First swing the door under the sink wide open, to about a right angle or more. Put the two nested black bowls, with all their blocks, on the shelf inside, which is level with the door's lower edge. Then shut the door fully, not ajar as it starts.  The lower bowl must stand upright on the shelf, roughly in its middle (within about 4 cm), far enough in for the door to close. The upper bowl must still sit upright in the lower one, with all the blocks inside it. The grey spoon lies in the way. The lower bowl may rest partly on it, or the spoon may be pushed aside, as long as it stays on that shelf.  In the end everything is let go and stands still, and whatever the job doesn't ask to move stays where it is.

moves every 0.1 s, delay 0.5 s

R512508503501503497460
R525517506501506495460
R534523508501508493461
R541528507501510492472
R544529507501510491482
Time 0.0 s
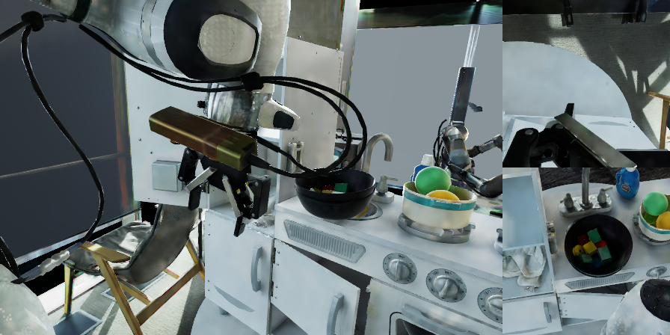C514 R488551363483597515416477550089e414480270

R544528506501510491492
R544528506500510491500
R545528506500511491500
R544527506500510491500
R544527506501510491500
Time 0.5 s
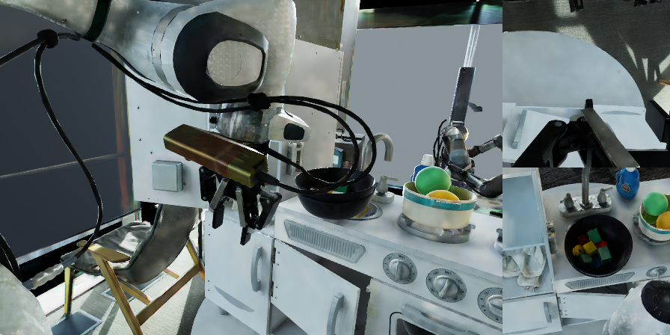C514 R498558367491598519419482556047e416477274

R545528506501511491500
R544527505501511491500
R544527506500510491500
R545528506500510490500
R544527506500510491500
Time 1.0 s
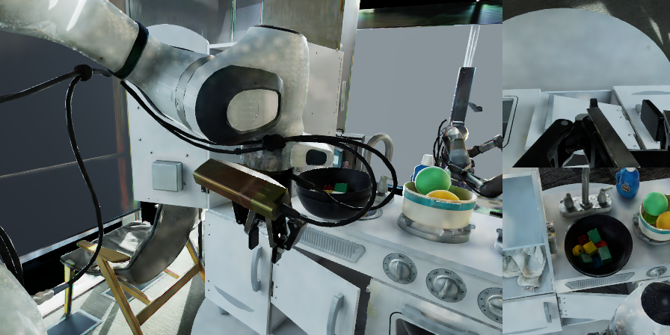C514 R512567370503598522424488564047e422473282

R543529506500510491500
R542531507500509492500
R538528507500508493500
R534532508500506494500
R531532508499505495500
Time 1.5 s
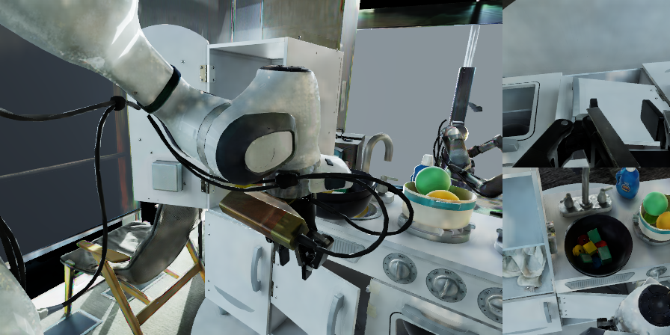C514 R527577374516596523432494573047e430469293

R528530508499504496500
R522521507500503498500
R519518507
R515514507
R513513507
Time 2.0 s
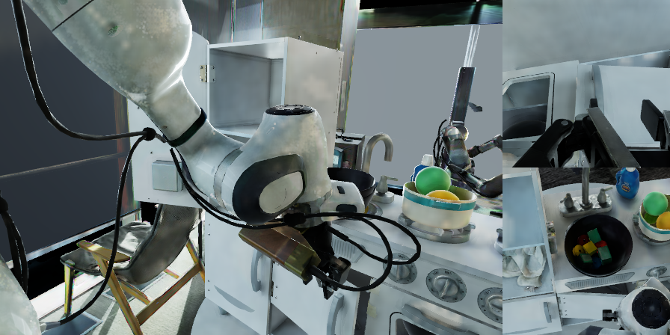C514 R538589376525594522438498579047e440468305

R512512506
R511510506
R511509505
R511508505
R510507505
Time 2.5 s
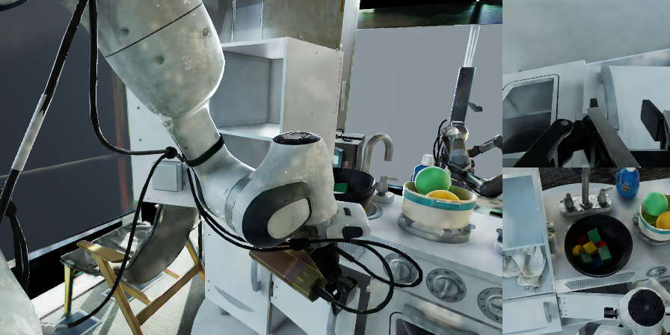C514 R542597377526594521441499581047e448469314

R510507505
R509504504
R508501503
R507499503
R507498502
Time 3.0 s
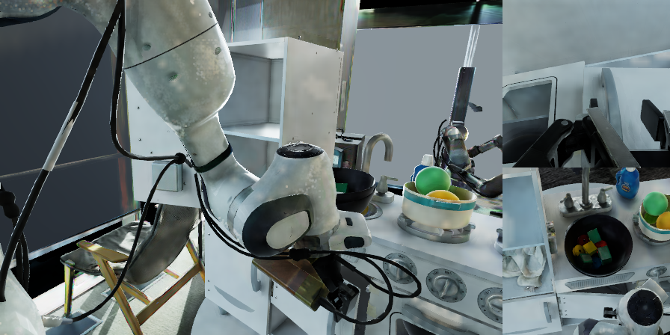C514 R543601378526594521441499581047e452470318

R506497502
R506497502
R505498502
R504499501
R502500501
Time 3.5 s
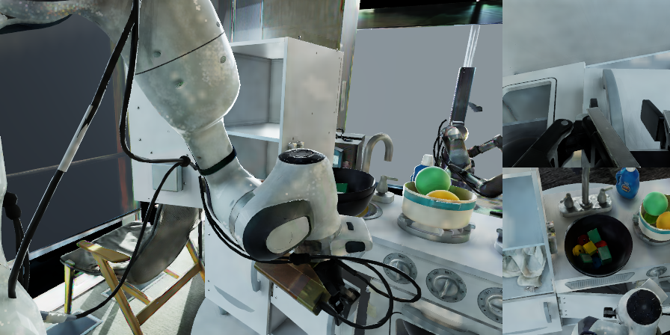C514 R544603379526594520441499581047e453470320

hold
hold
hold
hold
hold
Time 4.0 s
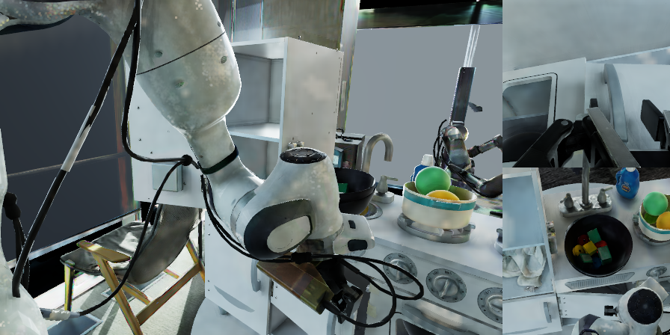C514 R546602379527594521440499580047e453470321

R502500501500500500460
R505500502500500500460
R505500502500500500460
R503501502500500500465
R491501495499507500475
R487501494499508500485
R474501487500516500486
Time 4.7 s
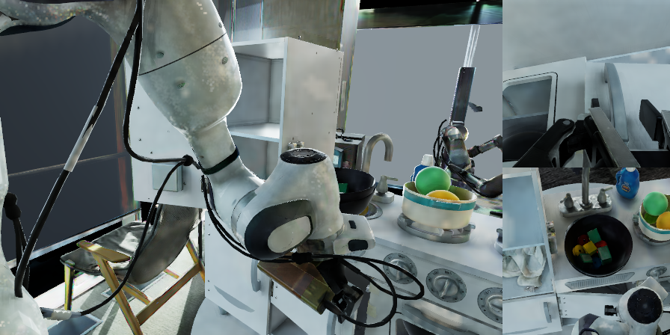C514 R546602380528594521440499580034e454470321

R460501483501522501486
R449501480501527501486
R442501481502530501490
R437501483502532501490
R434500487501533501490
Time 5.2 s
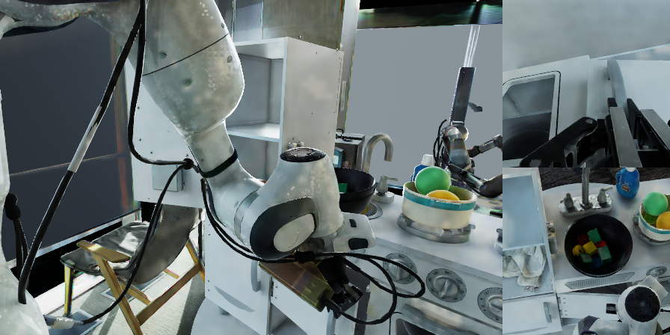C514 R546602379530594518445501583013e453470320

R434500492500533501490
R436500498500531500490
R438500502500530499490
R441500507500528498490
R443499511500528498490
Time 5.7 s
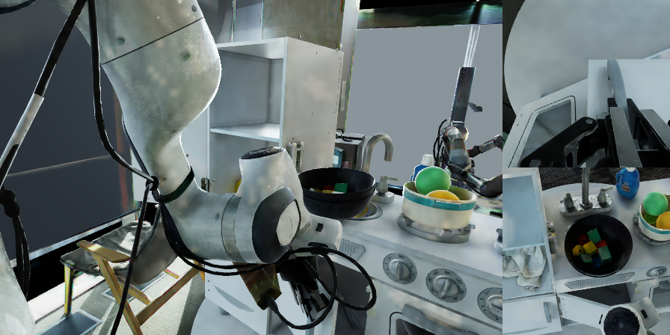C514 R531602373534594509474500597013e446468312

R445499516500528499490
R446499519500528499490
R450499523500527498490
R453499525500527498490
R457499528500528498490
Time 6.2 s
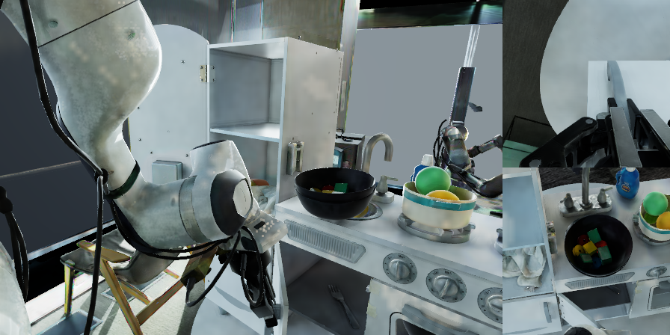C514 R511602373534594495513500599013e434467307

R461498530499528499490
R466498530498527499490
R472498527498524499490
R478498524497521499490
R487498516497515499490
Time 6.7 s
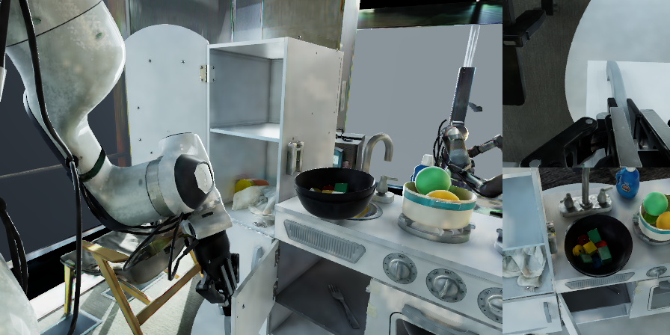C514 R492603380530594485546499589013e430467309

R490498513497512499490
R492498512497511499490
R493498511498510499490
R494498510498510499490
R495498508498509499490
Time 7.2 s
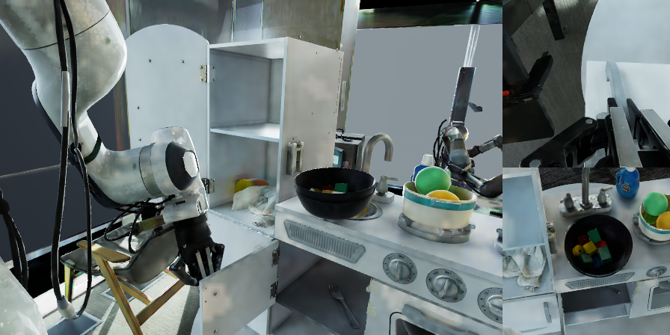C514 R481603391524595478570499572013e433468316

R496498508497508499490
R496498507497508499490
R496498507497508499490
R498498505498506498490
R499498502498504498490
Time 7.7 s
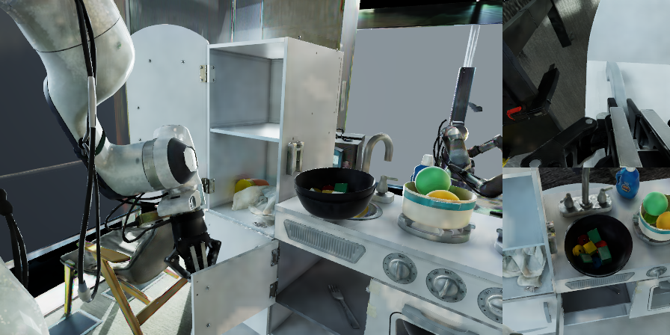C514 R478603394521595476576500565013e435468320

R501498500498503498490
R501498499498503499490
R501498499498502499490
R501498499498502499490
R502498498498502499490
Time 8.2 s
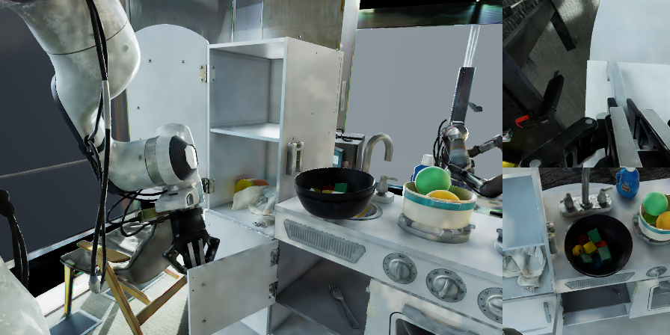C514 R476603397520594474580500560013e437468322

R502498497
R503498497
R503498496
R503498496
R503498496
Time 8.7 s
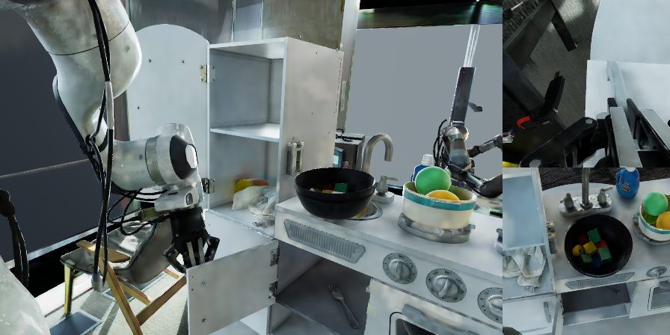C514 R476603398520594473581500559013e437468323

R503498497
R502498497
R502498498
R502498499
R501498499
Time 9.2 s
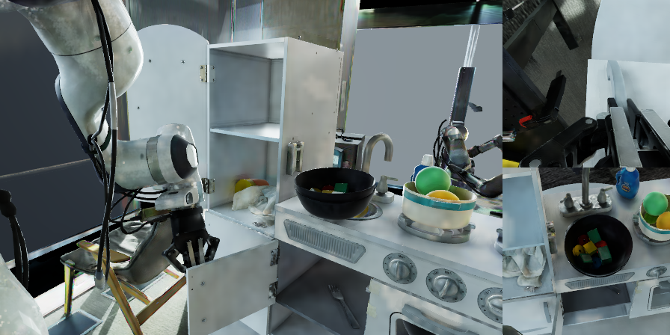C514 R476603398519594472581501558013e438469324

R501498499
hold
R501498500501500499524
R501498500501500499524
R501498500501500499524
R499501500500499500515
R497504500500499501506
R496506499
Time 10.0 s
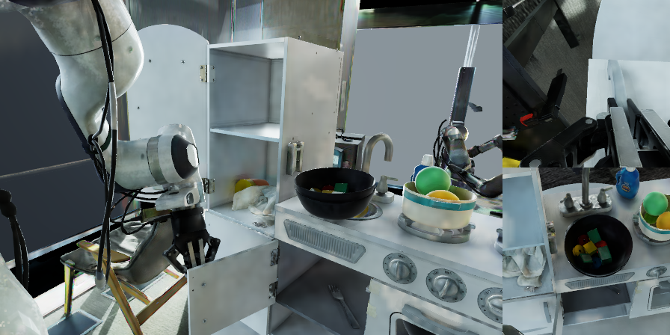C514 R476603397519594471581501558013e438469323

R496505500
R496505501
R497504503
R497503504
R498503504
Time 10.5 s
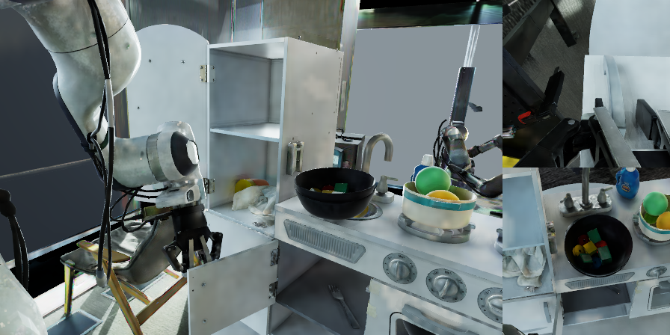C514 R477601397521594472582499558038e437468322

R499503504
R499480504
R498457504
R500436503
R501422500501499500500
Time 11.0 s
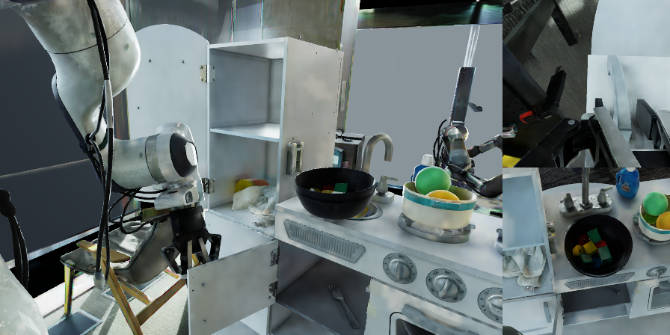C514 R476602396521593471581500558038e437468322

R511421495505497499500
R520426489508495499500
R533434482512493500500
R542441477515492500500
R547447474518491500500
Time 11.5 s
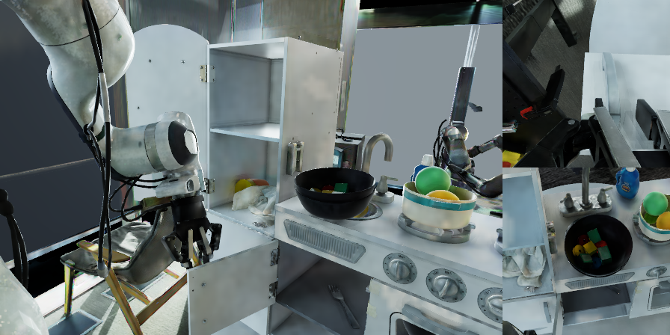C514 R477588399521594473581499559038e432468316

R548451475520490499500
R548452476520489499500
R547452477520488499500
R547453479521488499500
R547453480521489499500
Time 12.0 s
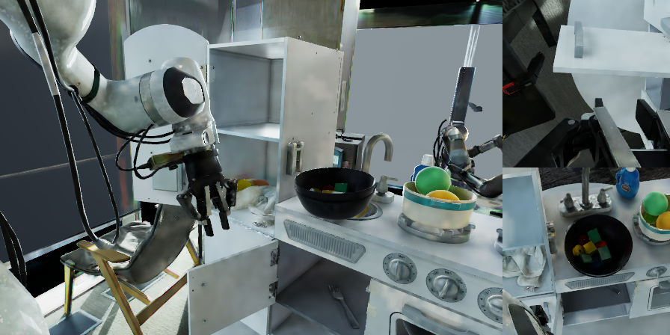C514 R491566397525596489575488565038e424468301

R544461486517491499500
R539470493513493499500
R533477500510494500500
R521485504506496501500
R519491509504497502500
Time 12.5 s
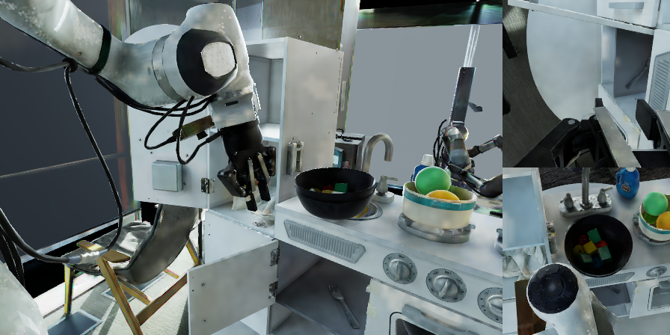C514 R514546389527594519564468570038e419472287

R518494512502498502500
R519496513
R519497512
R518497510
R516496509
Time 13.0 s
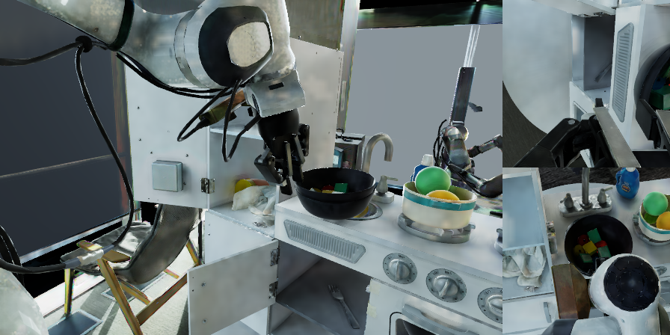C514 R523540386528592529560460569038e421472284

R514496508
R513496508
R512496508
R510496507
R508496505
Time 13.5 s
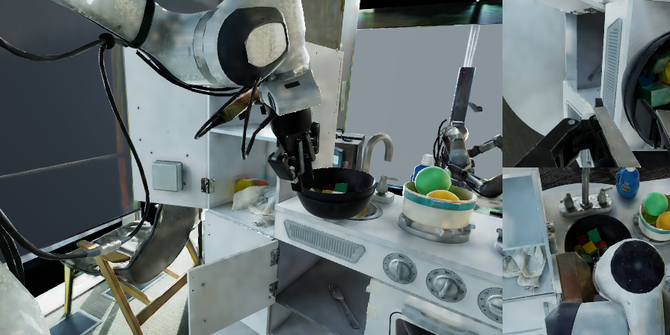C514 R529539389527592530559460570038e425471287

R505497504
R504497503
R503497503
R503497503
R502497503
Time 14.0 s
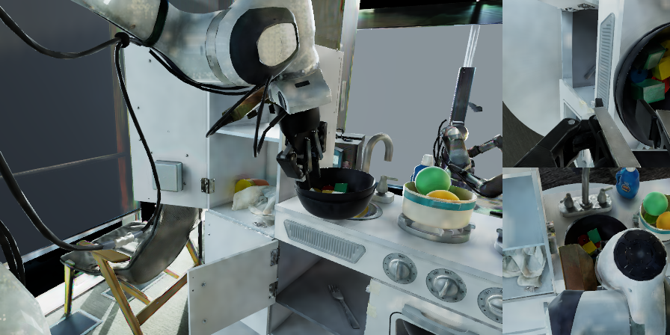C514 R532539391527592529559460570038e427470290

R501499502
hold
hold
hold
hold
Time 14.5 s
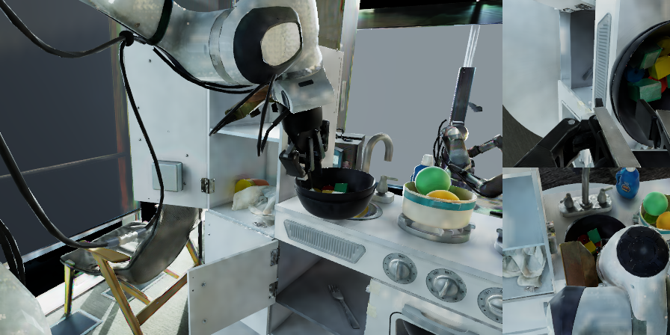C514 R533538391526591531559459570038e428469290

hold
hold
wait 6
R503510502
R506521506501500499500
R509530509
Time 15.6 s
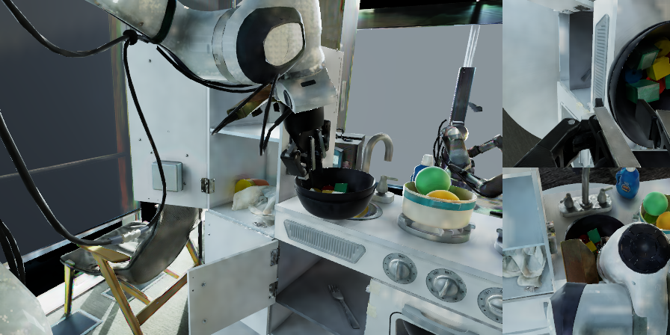C514 R533539392526592531559460570038e429469291

R511536512
R511535513
R510531512
R508523510502500498500
R507517508502500498500
R505510505502500498462
R503506503502500498462
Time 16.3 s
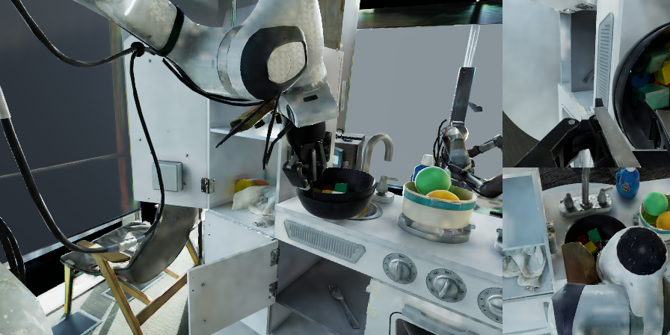C514 R535547394525592530560461570038e431469294

R502504502502500498465
R501503502502500498475
R501503502502500498485
R501503502502500498492
R501503502502500498492
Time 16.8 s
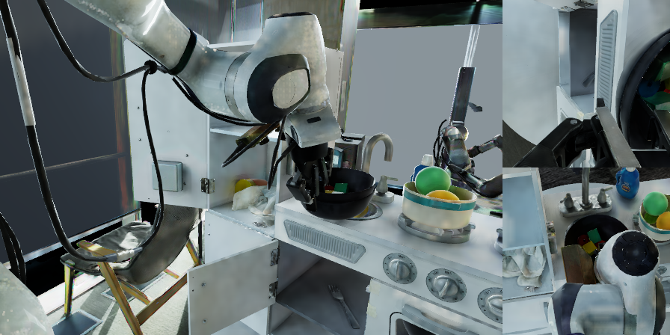C514 R537552396525592530560461570024e434468298

R500502501502500499492
R500502500
R499502500
hold
hold
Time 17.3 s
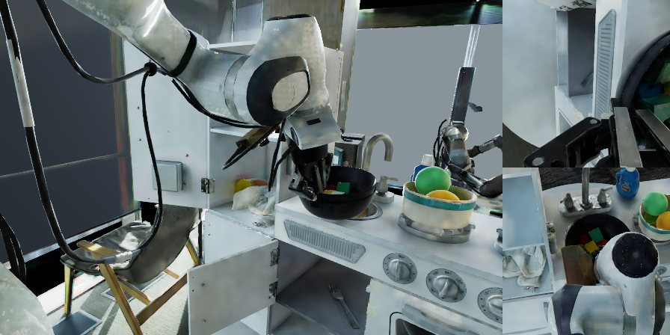C514 R537552396527591531559459569007e434468298

R497494498
R496487496
R494480494
R493473492
R493474493
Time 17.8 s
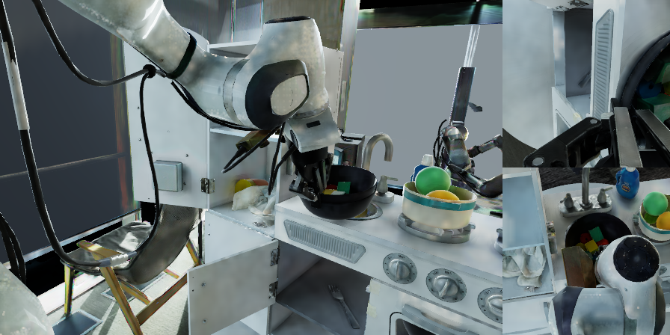C514 R537553396527591532559458569007e434468297

R495477494
R497482495
R498486497
R499488497
R500489498
R501491499
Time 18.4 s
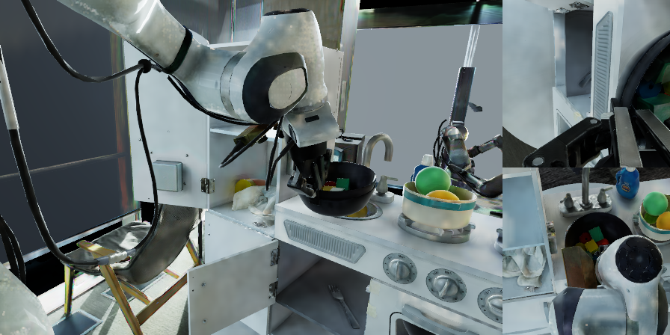C514 R536549395526591533559458569007e433468296

R501495499
R502499499
R502501498
R502502498
R502502499
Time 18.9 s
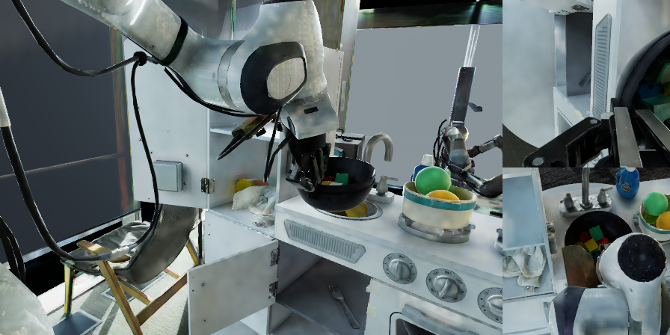C514 R535546395526591533559458569007e431468294

hold
hold
hold
hold
hold
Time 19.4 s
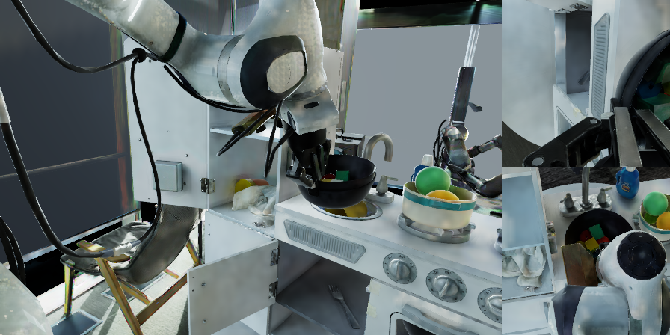C514 R535545394526591532559458569007e431469294

hold
hold
hold
hold
hold
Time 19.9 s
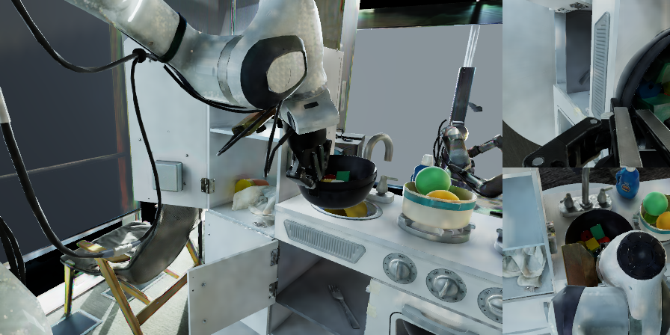C514 R535546394527591532559458569007e431469294

hold
R493499488500497499492
R485499475500493499492
R477499463500490499492
R477499466501491500492
R473498462501490500492
R470499459502488500492
R467501456501487500492
R466507454502486500492
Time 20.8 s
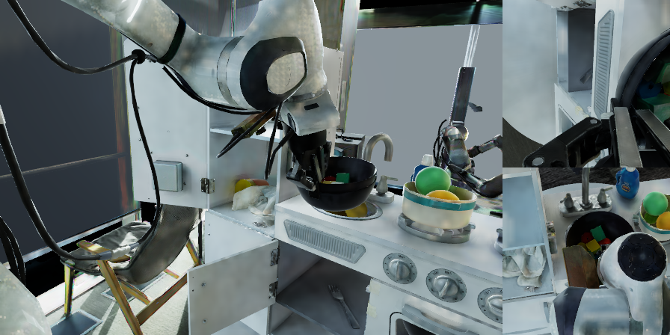C514 R534546391526591532557459571007e429469292

R465513454502486500492
R469513464502488500492
R472523470502489500492
R475531476502490500492
R480529482502492501492
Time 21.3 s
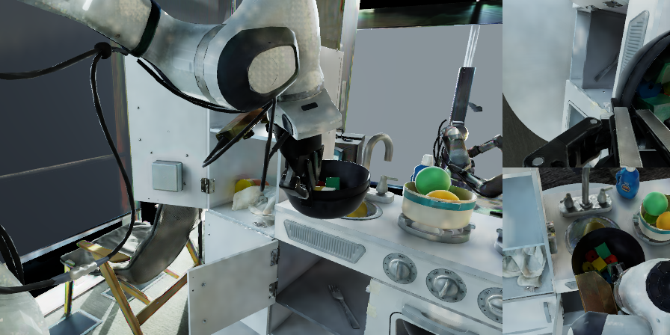C514 R527546377523591534549459577007e421474280

R485535488503494500492
R491539494503495499492
R493543497503496499492
R495547498503496499492
R497550499502497499492
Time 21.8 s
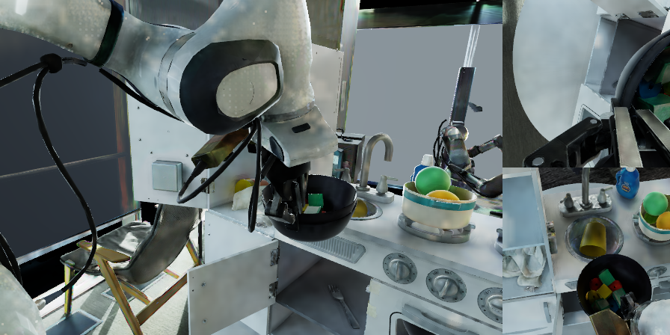C514 R519554366518592535542460582007e414479271

R499552500502497499492
R499539500501497499492
R499539501501497499492
R499540503502497499492
R499546503502498499492
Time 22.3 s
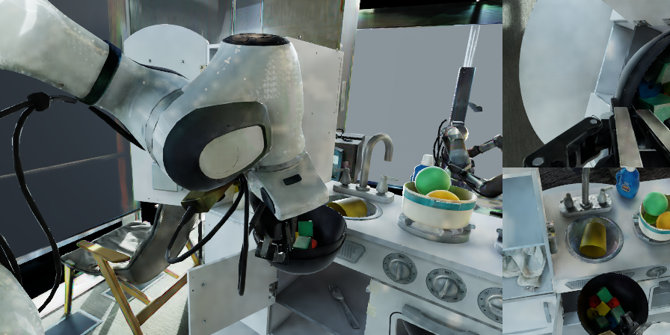C514 R517569364517591537540459582007e415479271

R498537503
R498539503
R500541504
R500546505
R503549508
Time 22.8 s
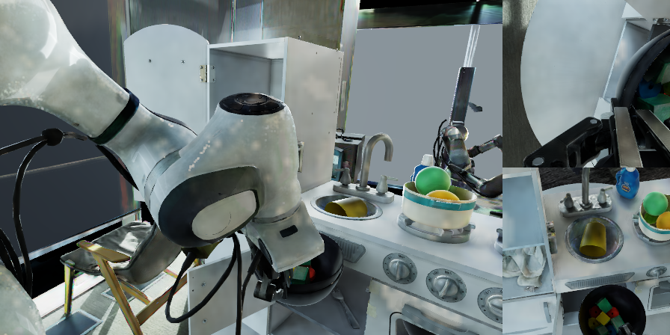C514 R517584363518591537539459582007e422475276

R508551511500499501492
R509539509
R517530515497501499492
R524522521497502499492
R530515529497502499492
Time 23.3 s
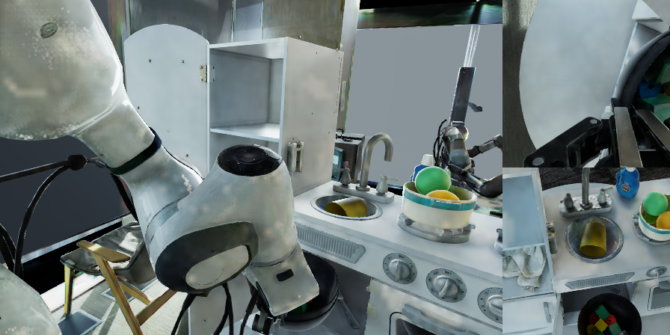C514 R517598365518590539539457582007e436472283

R534510533497502499492
R537505535497503498492
R537502535497503498492
R534501533497503498492
R532500532497504499492
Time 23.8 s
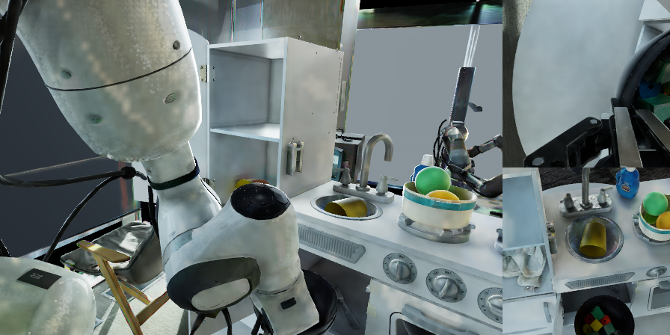C514 R520610372516591538542459581007e454471296

R529501531497504501492
R526502529498504501492
R523502525498503501492
R516503516
R512509511498501502492
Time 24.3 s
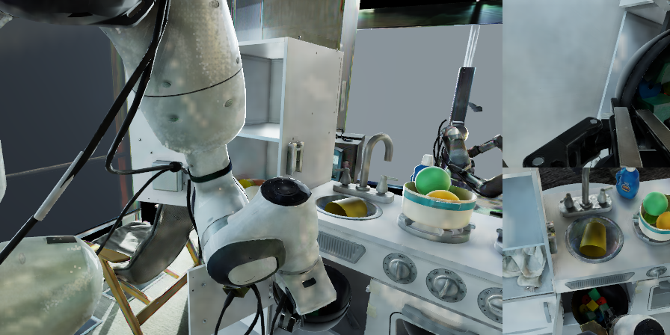C514 R532611385518592535544460581007e463473310

R509513507498500503492
R507515505498500503492
R506515505498500503492
R505514504498500503492
R505513504
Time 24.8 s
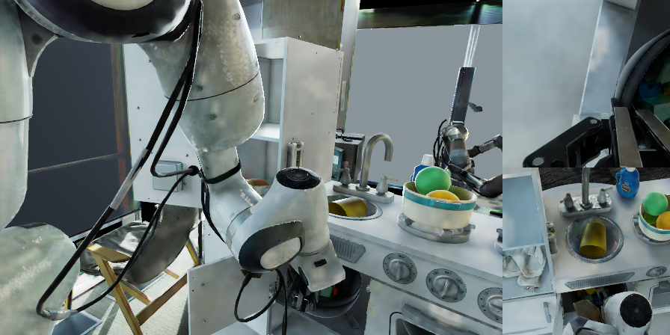C514 R539611394520592532546462580007e467475318

R504513502
R503513501
R502511501
R503508501
R503505501
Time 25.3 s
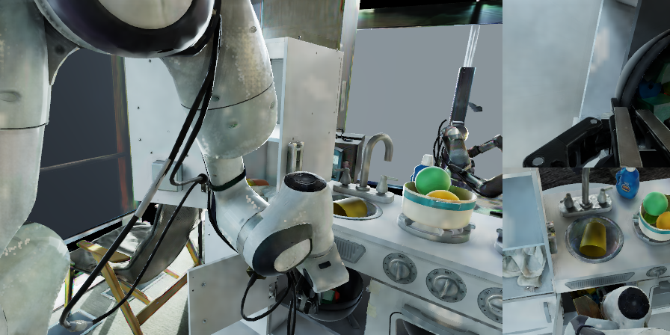C514 R540614395518594531547465581007e471477320

R503504501
R503503500
R503503500
R503503501
R502502501
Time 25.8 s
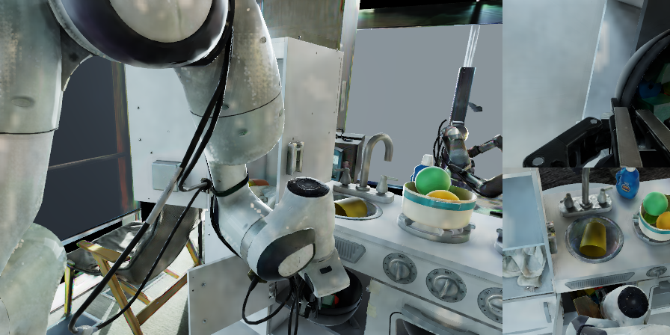C514 R540617396517594530548466581007e473478321

R501502501
R500502500
R499502499
R499502499
R499502499
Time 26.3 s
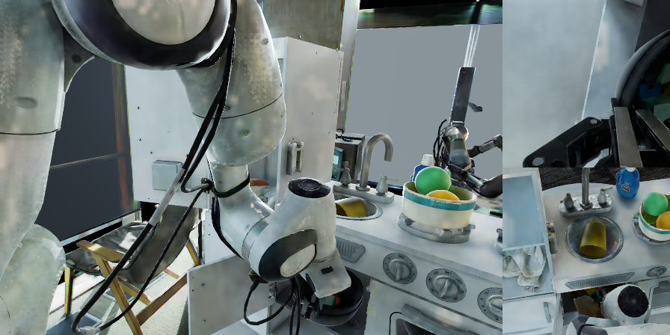C514 R541617396517594530548466581007e473478322

R499502499500500500529
R499502499500500500529
R499502499500500500528
R499501499500500500518
R499500500500500500509
hold
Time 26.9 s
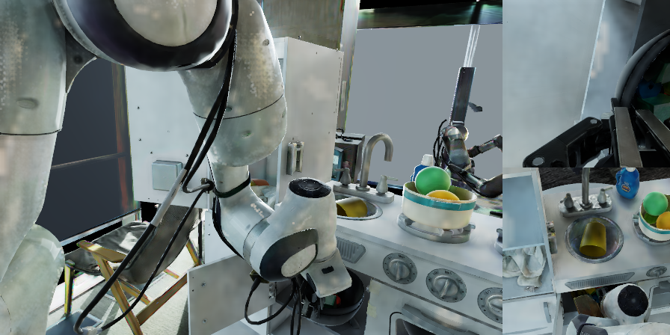C514 R541617396517594530548466581007e474478322

R500498500
R500498500
R500498500
hold
hold
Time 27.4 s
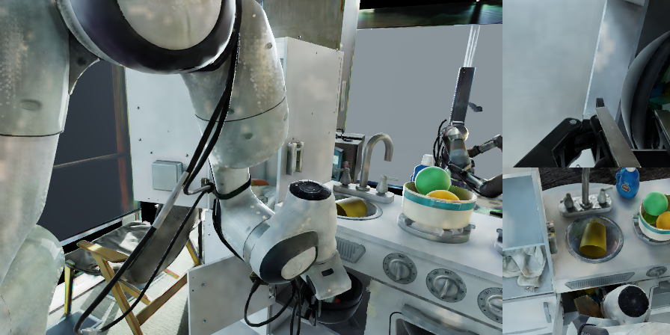C514 R541618396517594530548466581036e474479321

hold
R497491493504500497540
R493485487508500494540
R487479479510502494540
R482477471509504494540
R480480467506505494532
R475486465503505495522
R471504465501505496513
R470518467500506498500
R475534477499507499500
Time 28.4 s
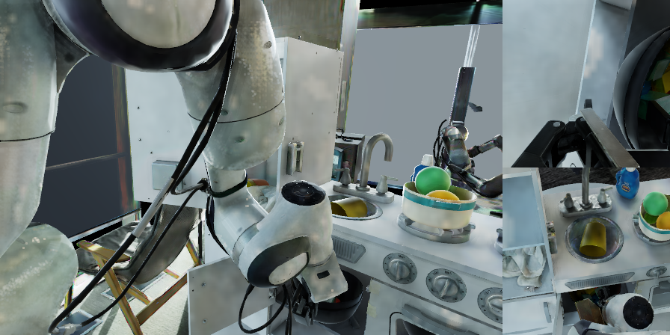C514 R539613395522589540548455575067e473477315

R481543487499506500500
R488538495499504500500
R496537508499504501500
R504536515499504501500
R514528521499503501500
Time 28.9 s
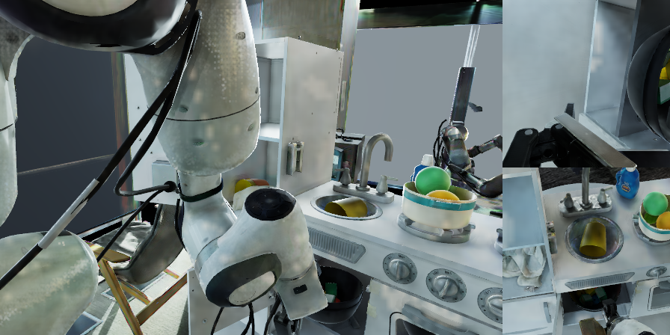C514 R532612384529586542551449569089e471476309

R520521525
R524514525
R526510524
R525509524
R524509525
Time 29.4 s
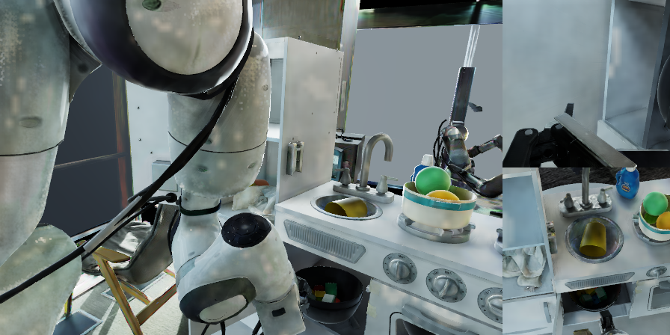C514 R529623387532586539555450566089e479481316

R522509524
R519509522
R516509518
R511509512
R510508509
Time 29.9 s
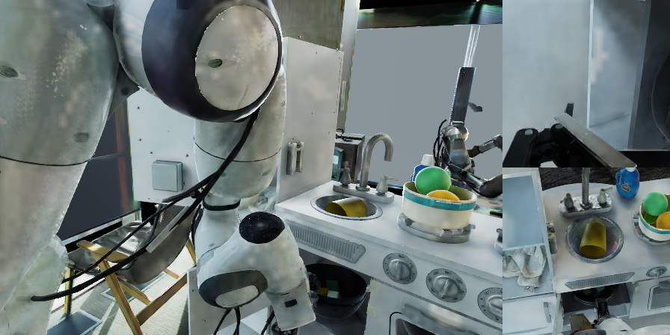C514 R538624397534586539555449566089e484486324

R508508507
R508507507
R508507508
R507506508
R507506509
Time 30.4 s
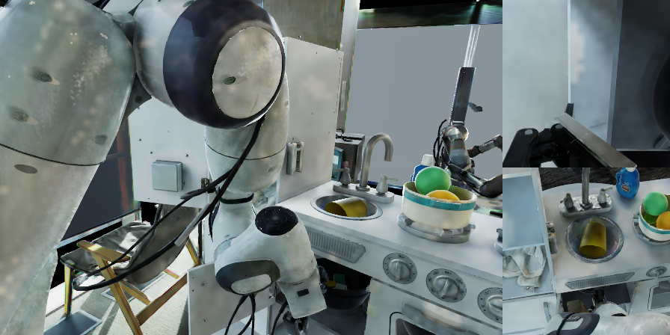C514 R543625403533586539555449566089e484488329

R506506507
R504506505
R503507502
R501507500
R501506500
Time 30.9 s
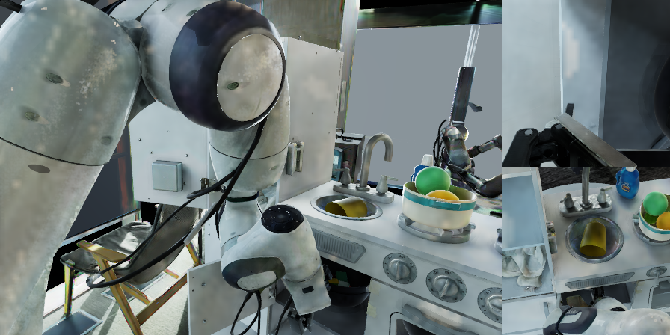C514 R546625406533586539555449566089e485489331

R501506500
R501506500
R500505500
R500504500
R500502500
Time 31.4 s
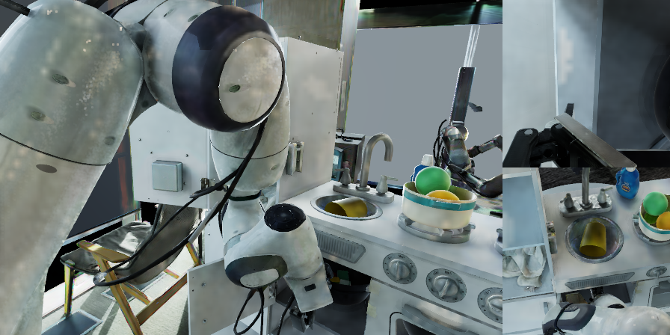C514 R547625407533586539555449566089e485489332

hold
hold
hold
hold
R490496488499500500500
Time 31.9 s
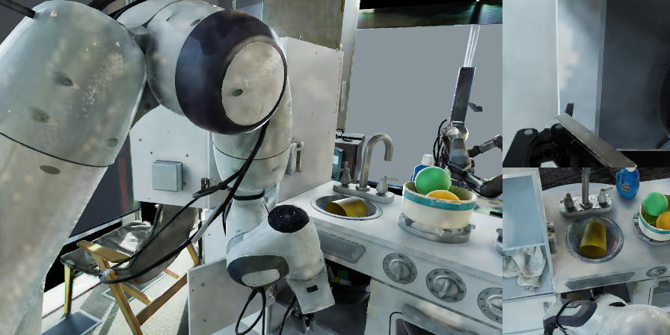C514 R547627407532587538556450566089e485489333

R481493477497500500500
R472489467495500500500
R466481461494500500460
R463473459494499500460
R464471461494499500460
R461458464493499501460
R459447467493499501460
R456433473493499501460
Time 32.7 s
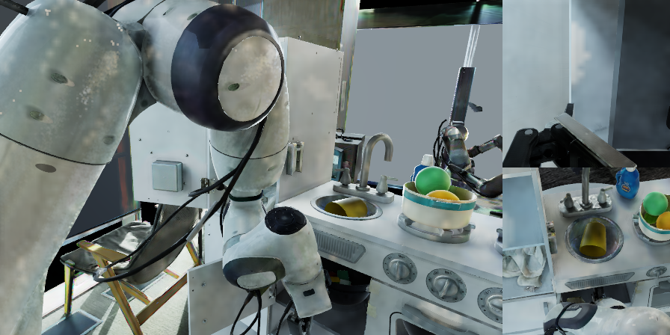C514 R543627402531588535557453568086e481487332

R463443480495500500460
R461442475494501501464e406472460
R459442466492502502474
R458436466491502502484
R456436473491502500494
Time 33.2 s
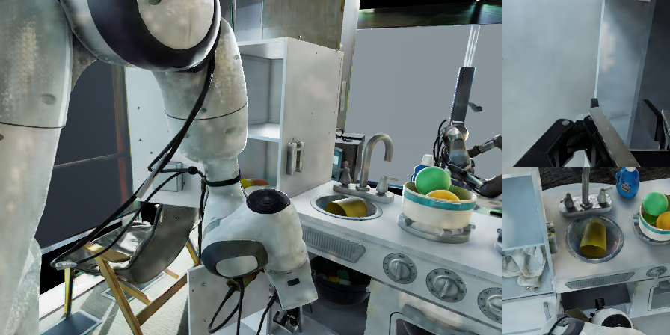C514 R533615394528591530555459573036e463476328

R454440477491502498500e383512472
R453456485491502496500e398519481
R455470490491502495500
R464484491492502495500
R468494496493503495500
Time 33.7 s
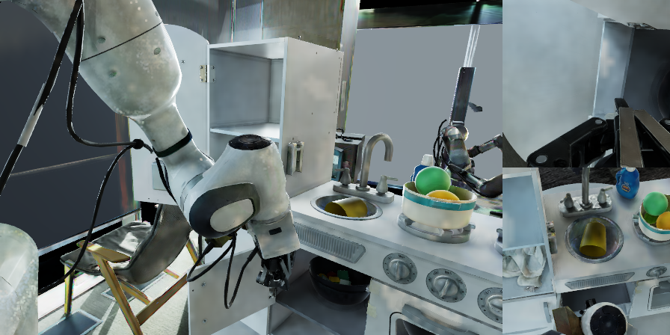C514 R520593392523594526555465576000e433469318

R468501503493502495500
R466505509493502494500e465517503
R464506513493502494500e466517504
R465505515493502494500
R467503516494502493500
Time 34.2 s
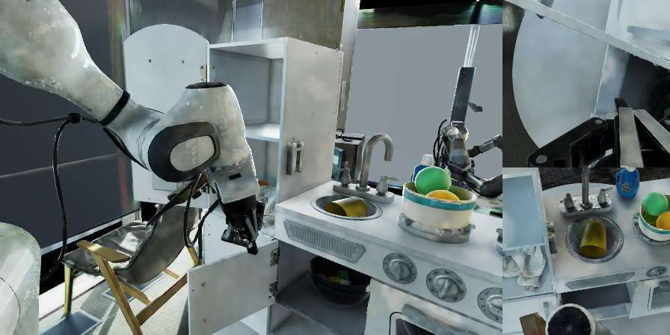C514 R503578395526595520551469580000e405473311

R480503509495503495500
R482511507495503495500
R484517506495503495500
R488518504495503496500
R498522498496503496500
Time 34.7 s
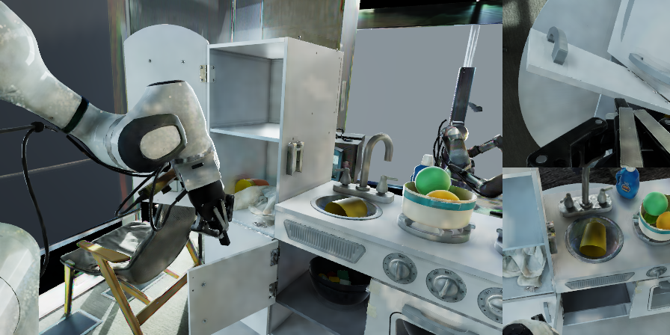C514 R487578404530594515546471584000e395477310

R508524492497504497500e498502518
R514526489498504497500e501500519
R516526489499504498500
R514525489499503498500
R512523491500503499500
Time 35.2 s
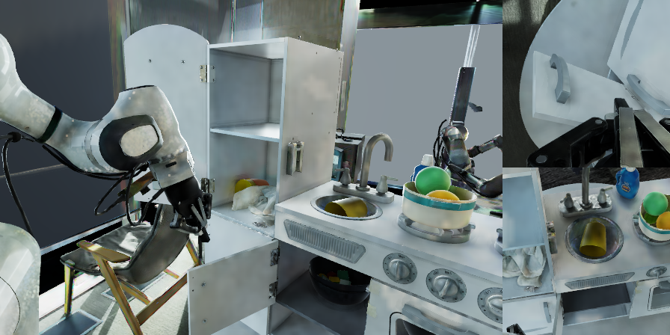C514 R477581409534593513543473586000e391480311

R510522491
R510521492
R509521491
R509520491
R509517492
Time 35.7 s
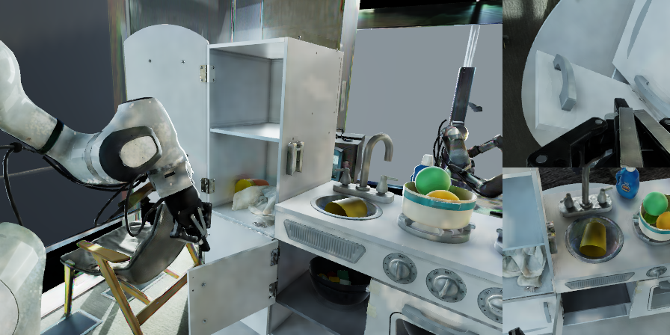C514 R479587407535593510544474586000e391480314

R509515492500503499500
R508512493500503499500
R508511493500503499500
R508511493500503499500
R508511493500503499500
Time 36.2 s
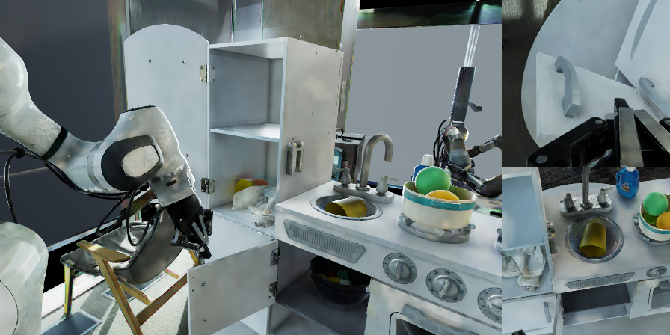C514 R480590407535593511544474586000e392479316

R507510494
R504506496
R502503498e498501503
hold
hold
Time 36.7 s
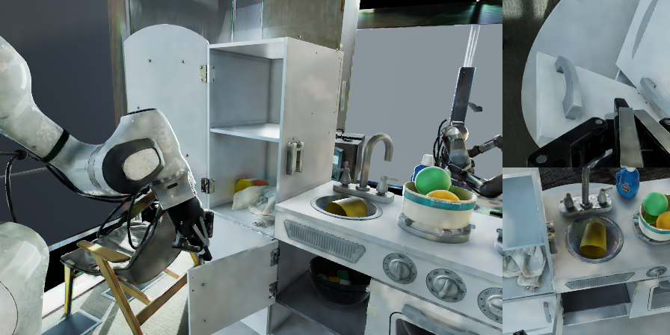C514 R481592406536593510544473586000e393479317

hold
R500498500
R500498500
R500498500
R500498500
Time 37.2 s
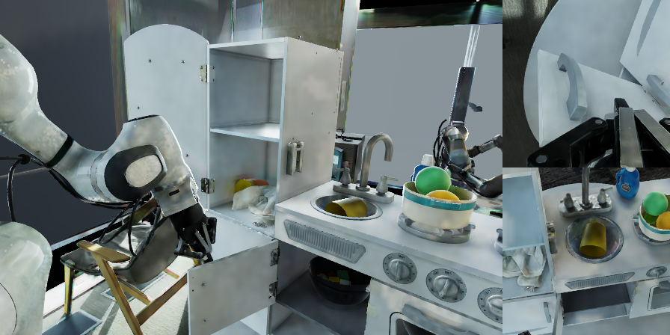C514 R482594405536593510546474585000e394479319

R500498500
hold
hold
hold
hold
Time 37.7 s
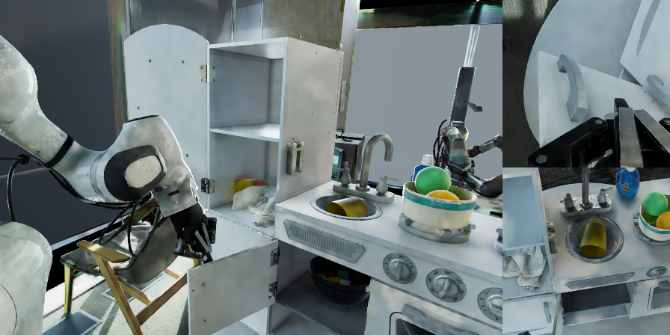C514 R482594405536593510546473585000e393479319

hold
hold
R508500487498495500500
R517501475498491500500
R520501470498490500500
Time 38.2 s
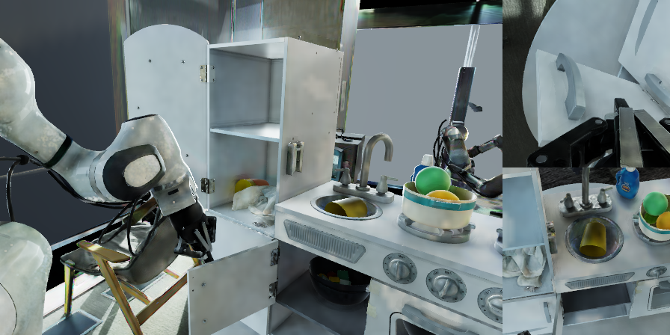C514 R482593405537593510546473585000e393479318

R524501467498486499500
R526501466497481499500
R520502474498484499500
R523503475498482499500
R527504477497479499500e526487496
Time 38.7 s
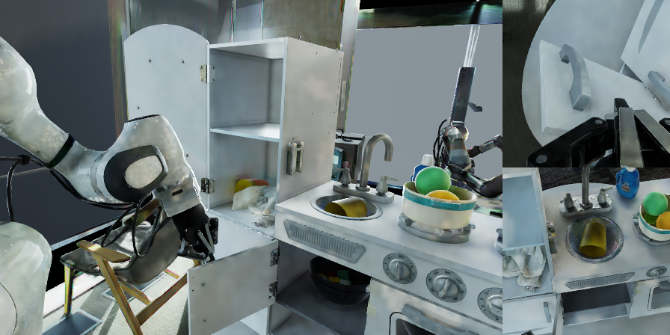C514 R486593400536593510540475588000e394479317

R522505482497483499500e523489499
R528506483497482500500
R533505484497480499500
R529505488498484499500
R533507489497482499500
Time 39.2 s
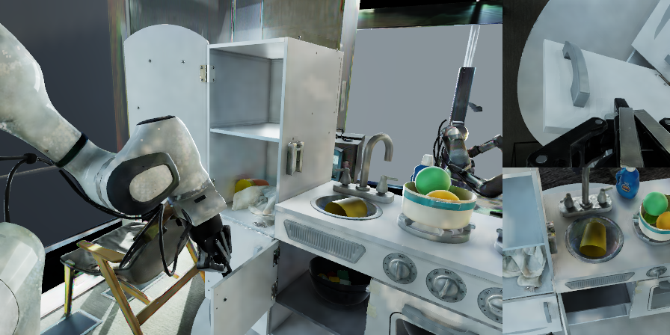C514 R496592389535593514517479596000e399476313

R537507490496479499500
R532506494497483499500
R537506498497482499500e546489512
R542506502497479498500e551490515
R536505503498483499500
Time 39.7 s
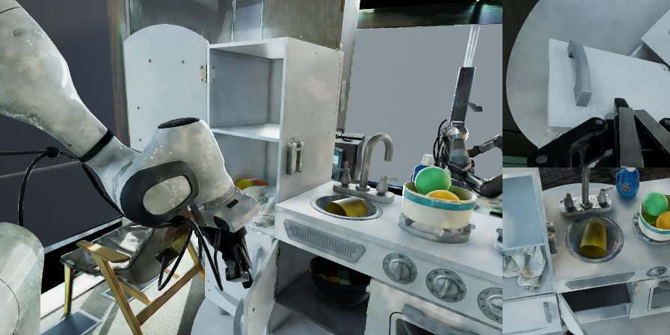C514 R506592383534593517498482598000e406473313

R541504506498482499500
R545505509498480499500
R538504509498484498500
R542506512498482498500e550498513
R546506514497480497500e553500514
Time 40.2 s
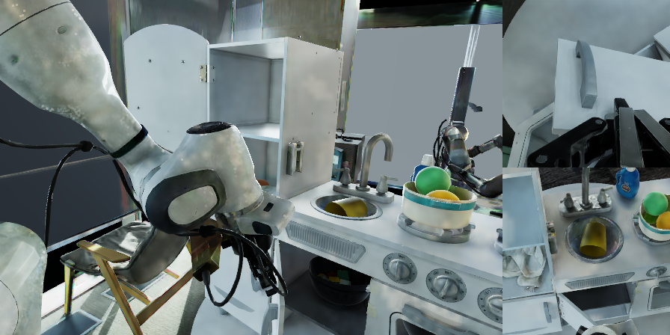C514 R519592379531593520472489595000e419469316

R538505514498483498500
R539505519498482498500
R538506522498481498500
R533505521498483498500
R531506521498485499500
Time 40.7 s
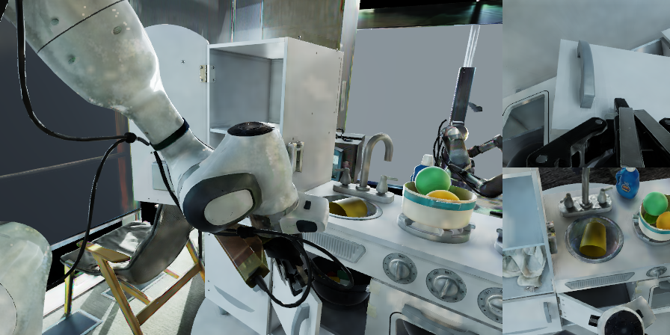C514 R530592381529593523453493588000e431468318

R527506519498487499500
R524505517498488499500
R521505515498489500500
R516505511498492500500
R514504509498494500500
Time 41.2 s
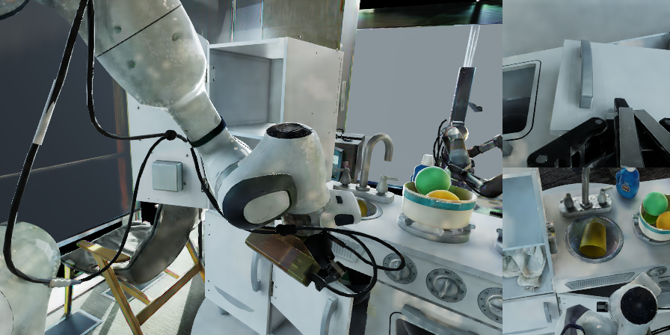C514 R542592387527592527436496577000e444469320

R512504507498495500500
R512504507498495500500
R512504506498495500500
R513504506498495500500
R511504505498496500500
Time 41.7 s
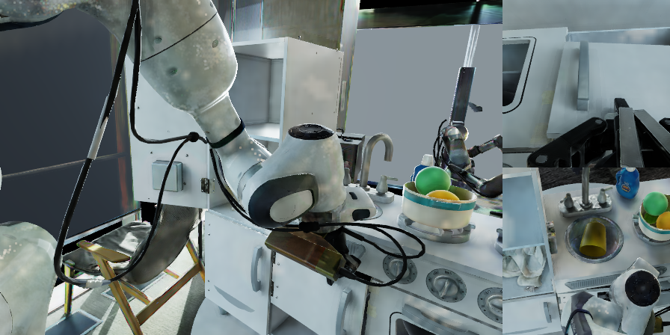C514 R548593392525592529428498569000e452470321

R509504503498497500500
R508503503
R507502503
R507502503
R507502503
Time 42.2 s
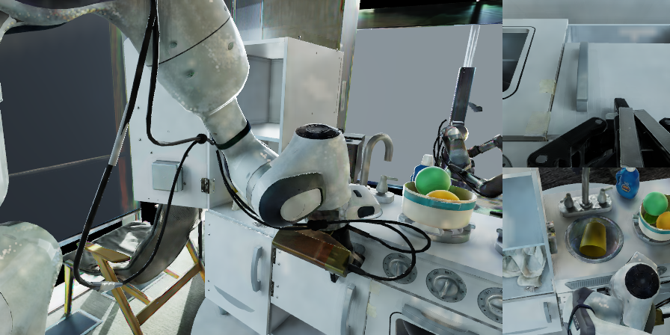C514 R550593394525593529425499566000e455471321

R507501504
R506501504
R505499505
R504498506
R504497507
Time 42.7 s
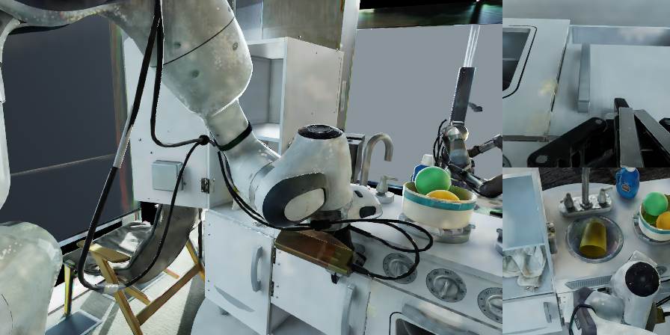C514 R550593393524593528423500564000e456471321

R504497507
R504497507
R494492496
R485486486
R478482479
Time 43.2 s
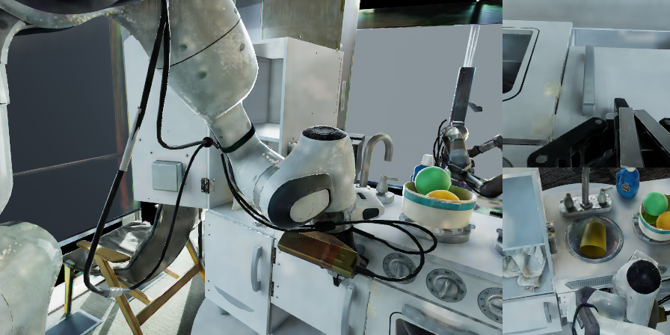C514 R551594393523593527423500564000e457471321

R468468470501500499540
R458459462499500499540
R452449458498500499540e393493498
R449444456497500498540e384500499
R458460462497500498540
R468479468497500498540
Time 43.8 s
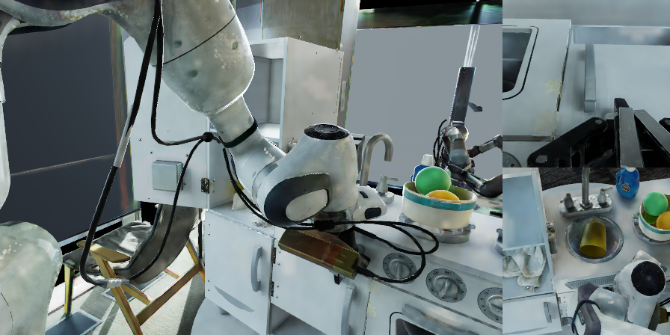C514 R550590391523592530424498565007e448470320

R476498476497501499540
R483508481498500500539
R486511485498500501530
R488510486499500501521
R490506489499501500511
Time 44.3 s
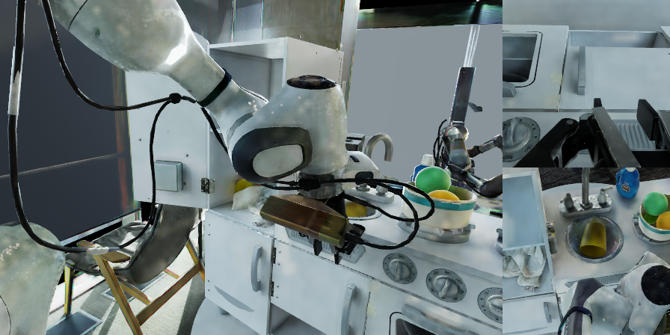C514 R541572384524592531423499564050e429468319

R492501492
R495498496
R497498499
hold
hold
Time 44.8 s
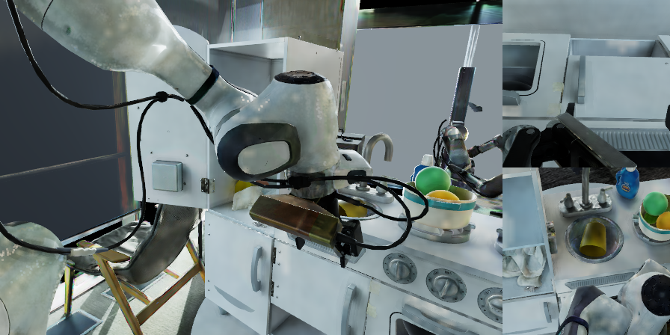C514 R537575380523593529424499565089e422469319

R502501501
R502501501
R502501502
R502501502
R502501502
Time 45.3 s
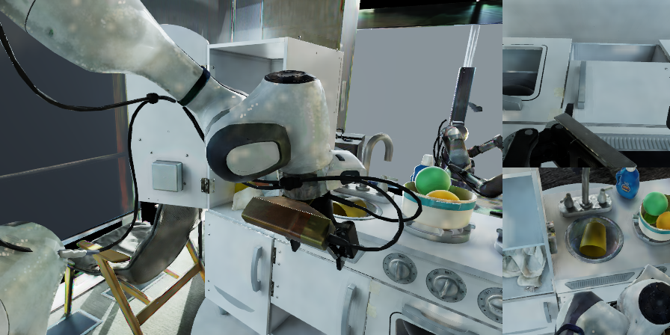C514 R536574379525593528424500565089e419469320

R502501502
R502501502
R502500502
R502499502
R502498502
R502499501
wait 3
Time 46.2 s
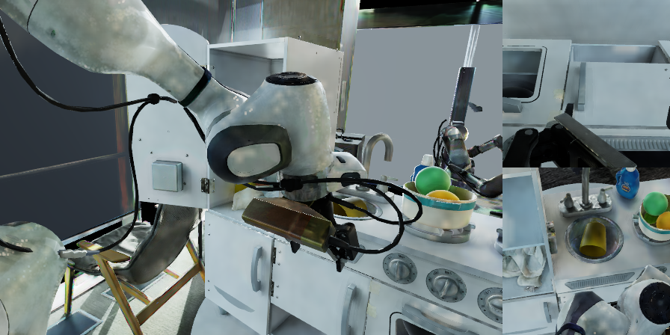C514 R536575379524593529424500565089e420469320

hold
hold
hold
hold
hold
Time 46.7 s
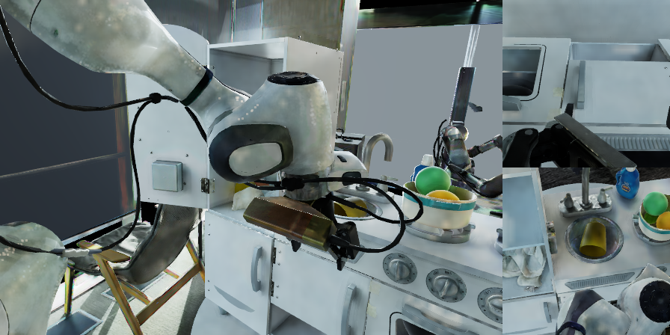C514 R536574379524593529424499565089e420469320

hold
hold
hold
hold
hold
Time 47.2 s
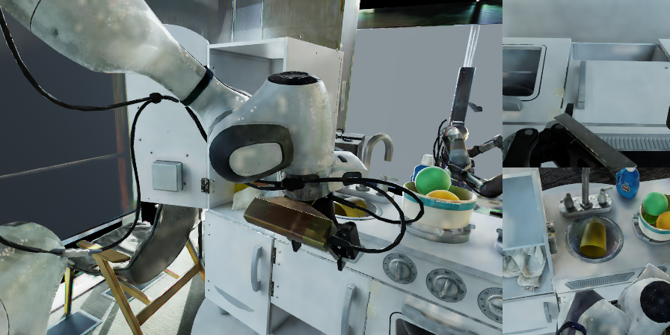C514 R536574379524593529424499565089e420469320

hold
hold
hold
hold
hold
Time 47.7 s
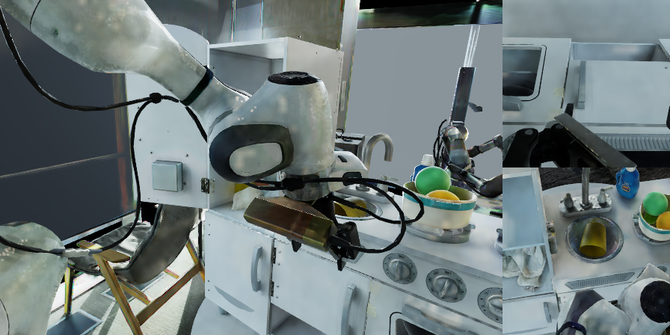C514 R536574379524593529424499565089e420469320

done
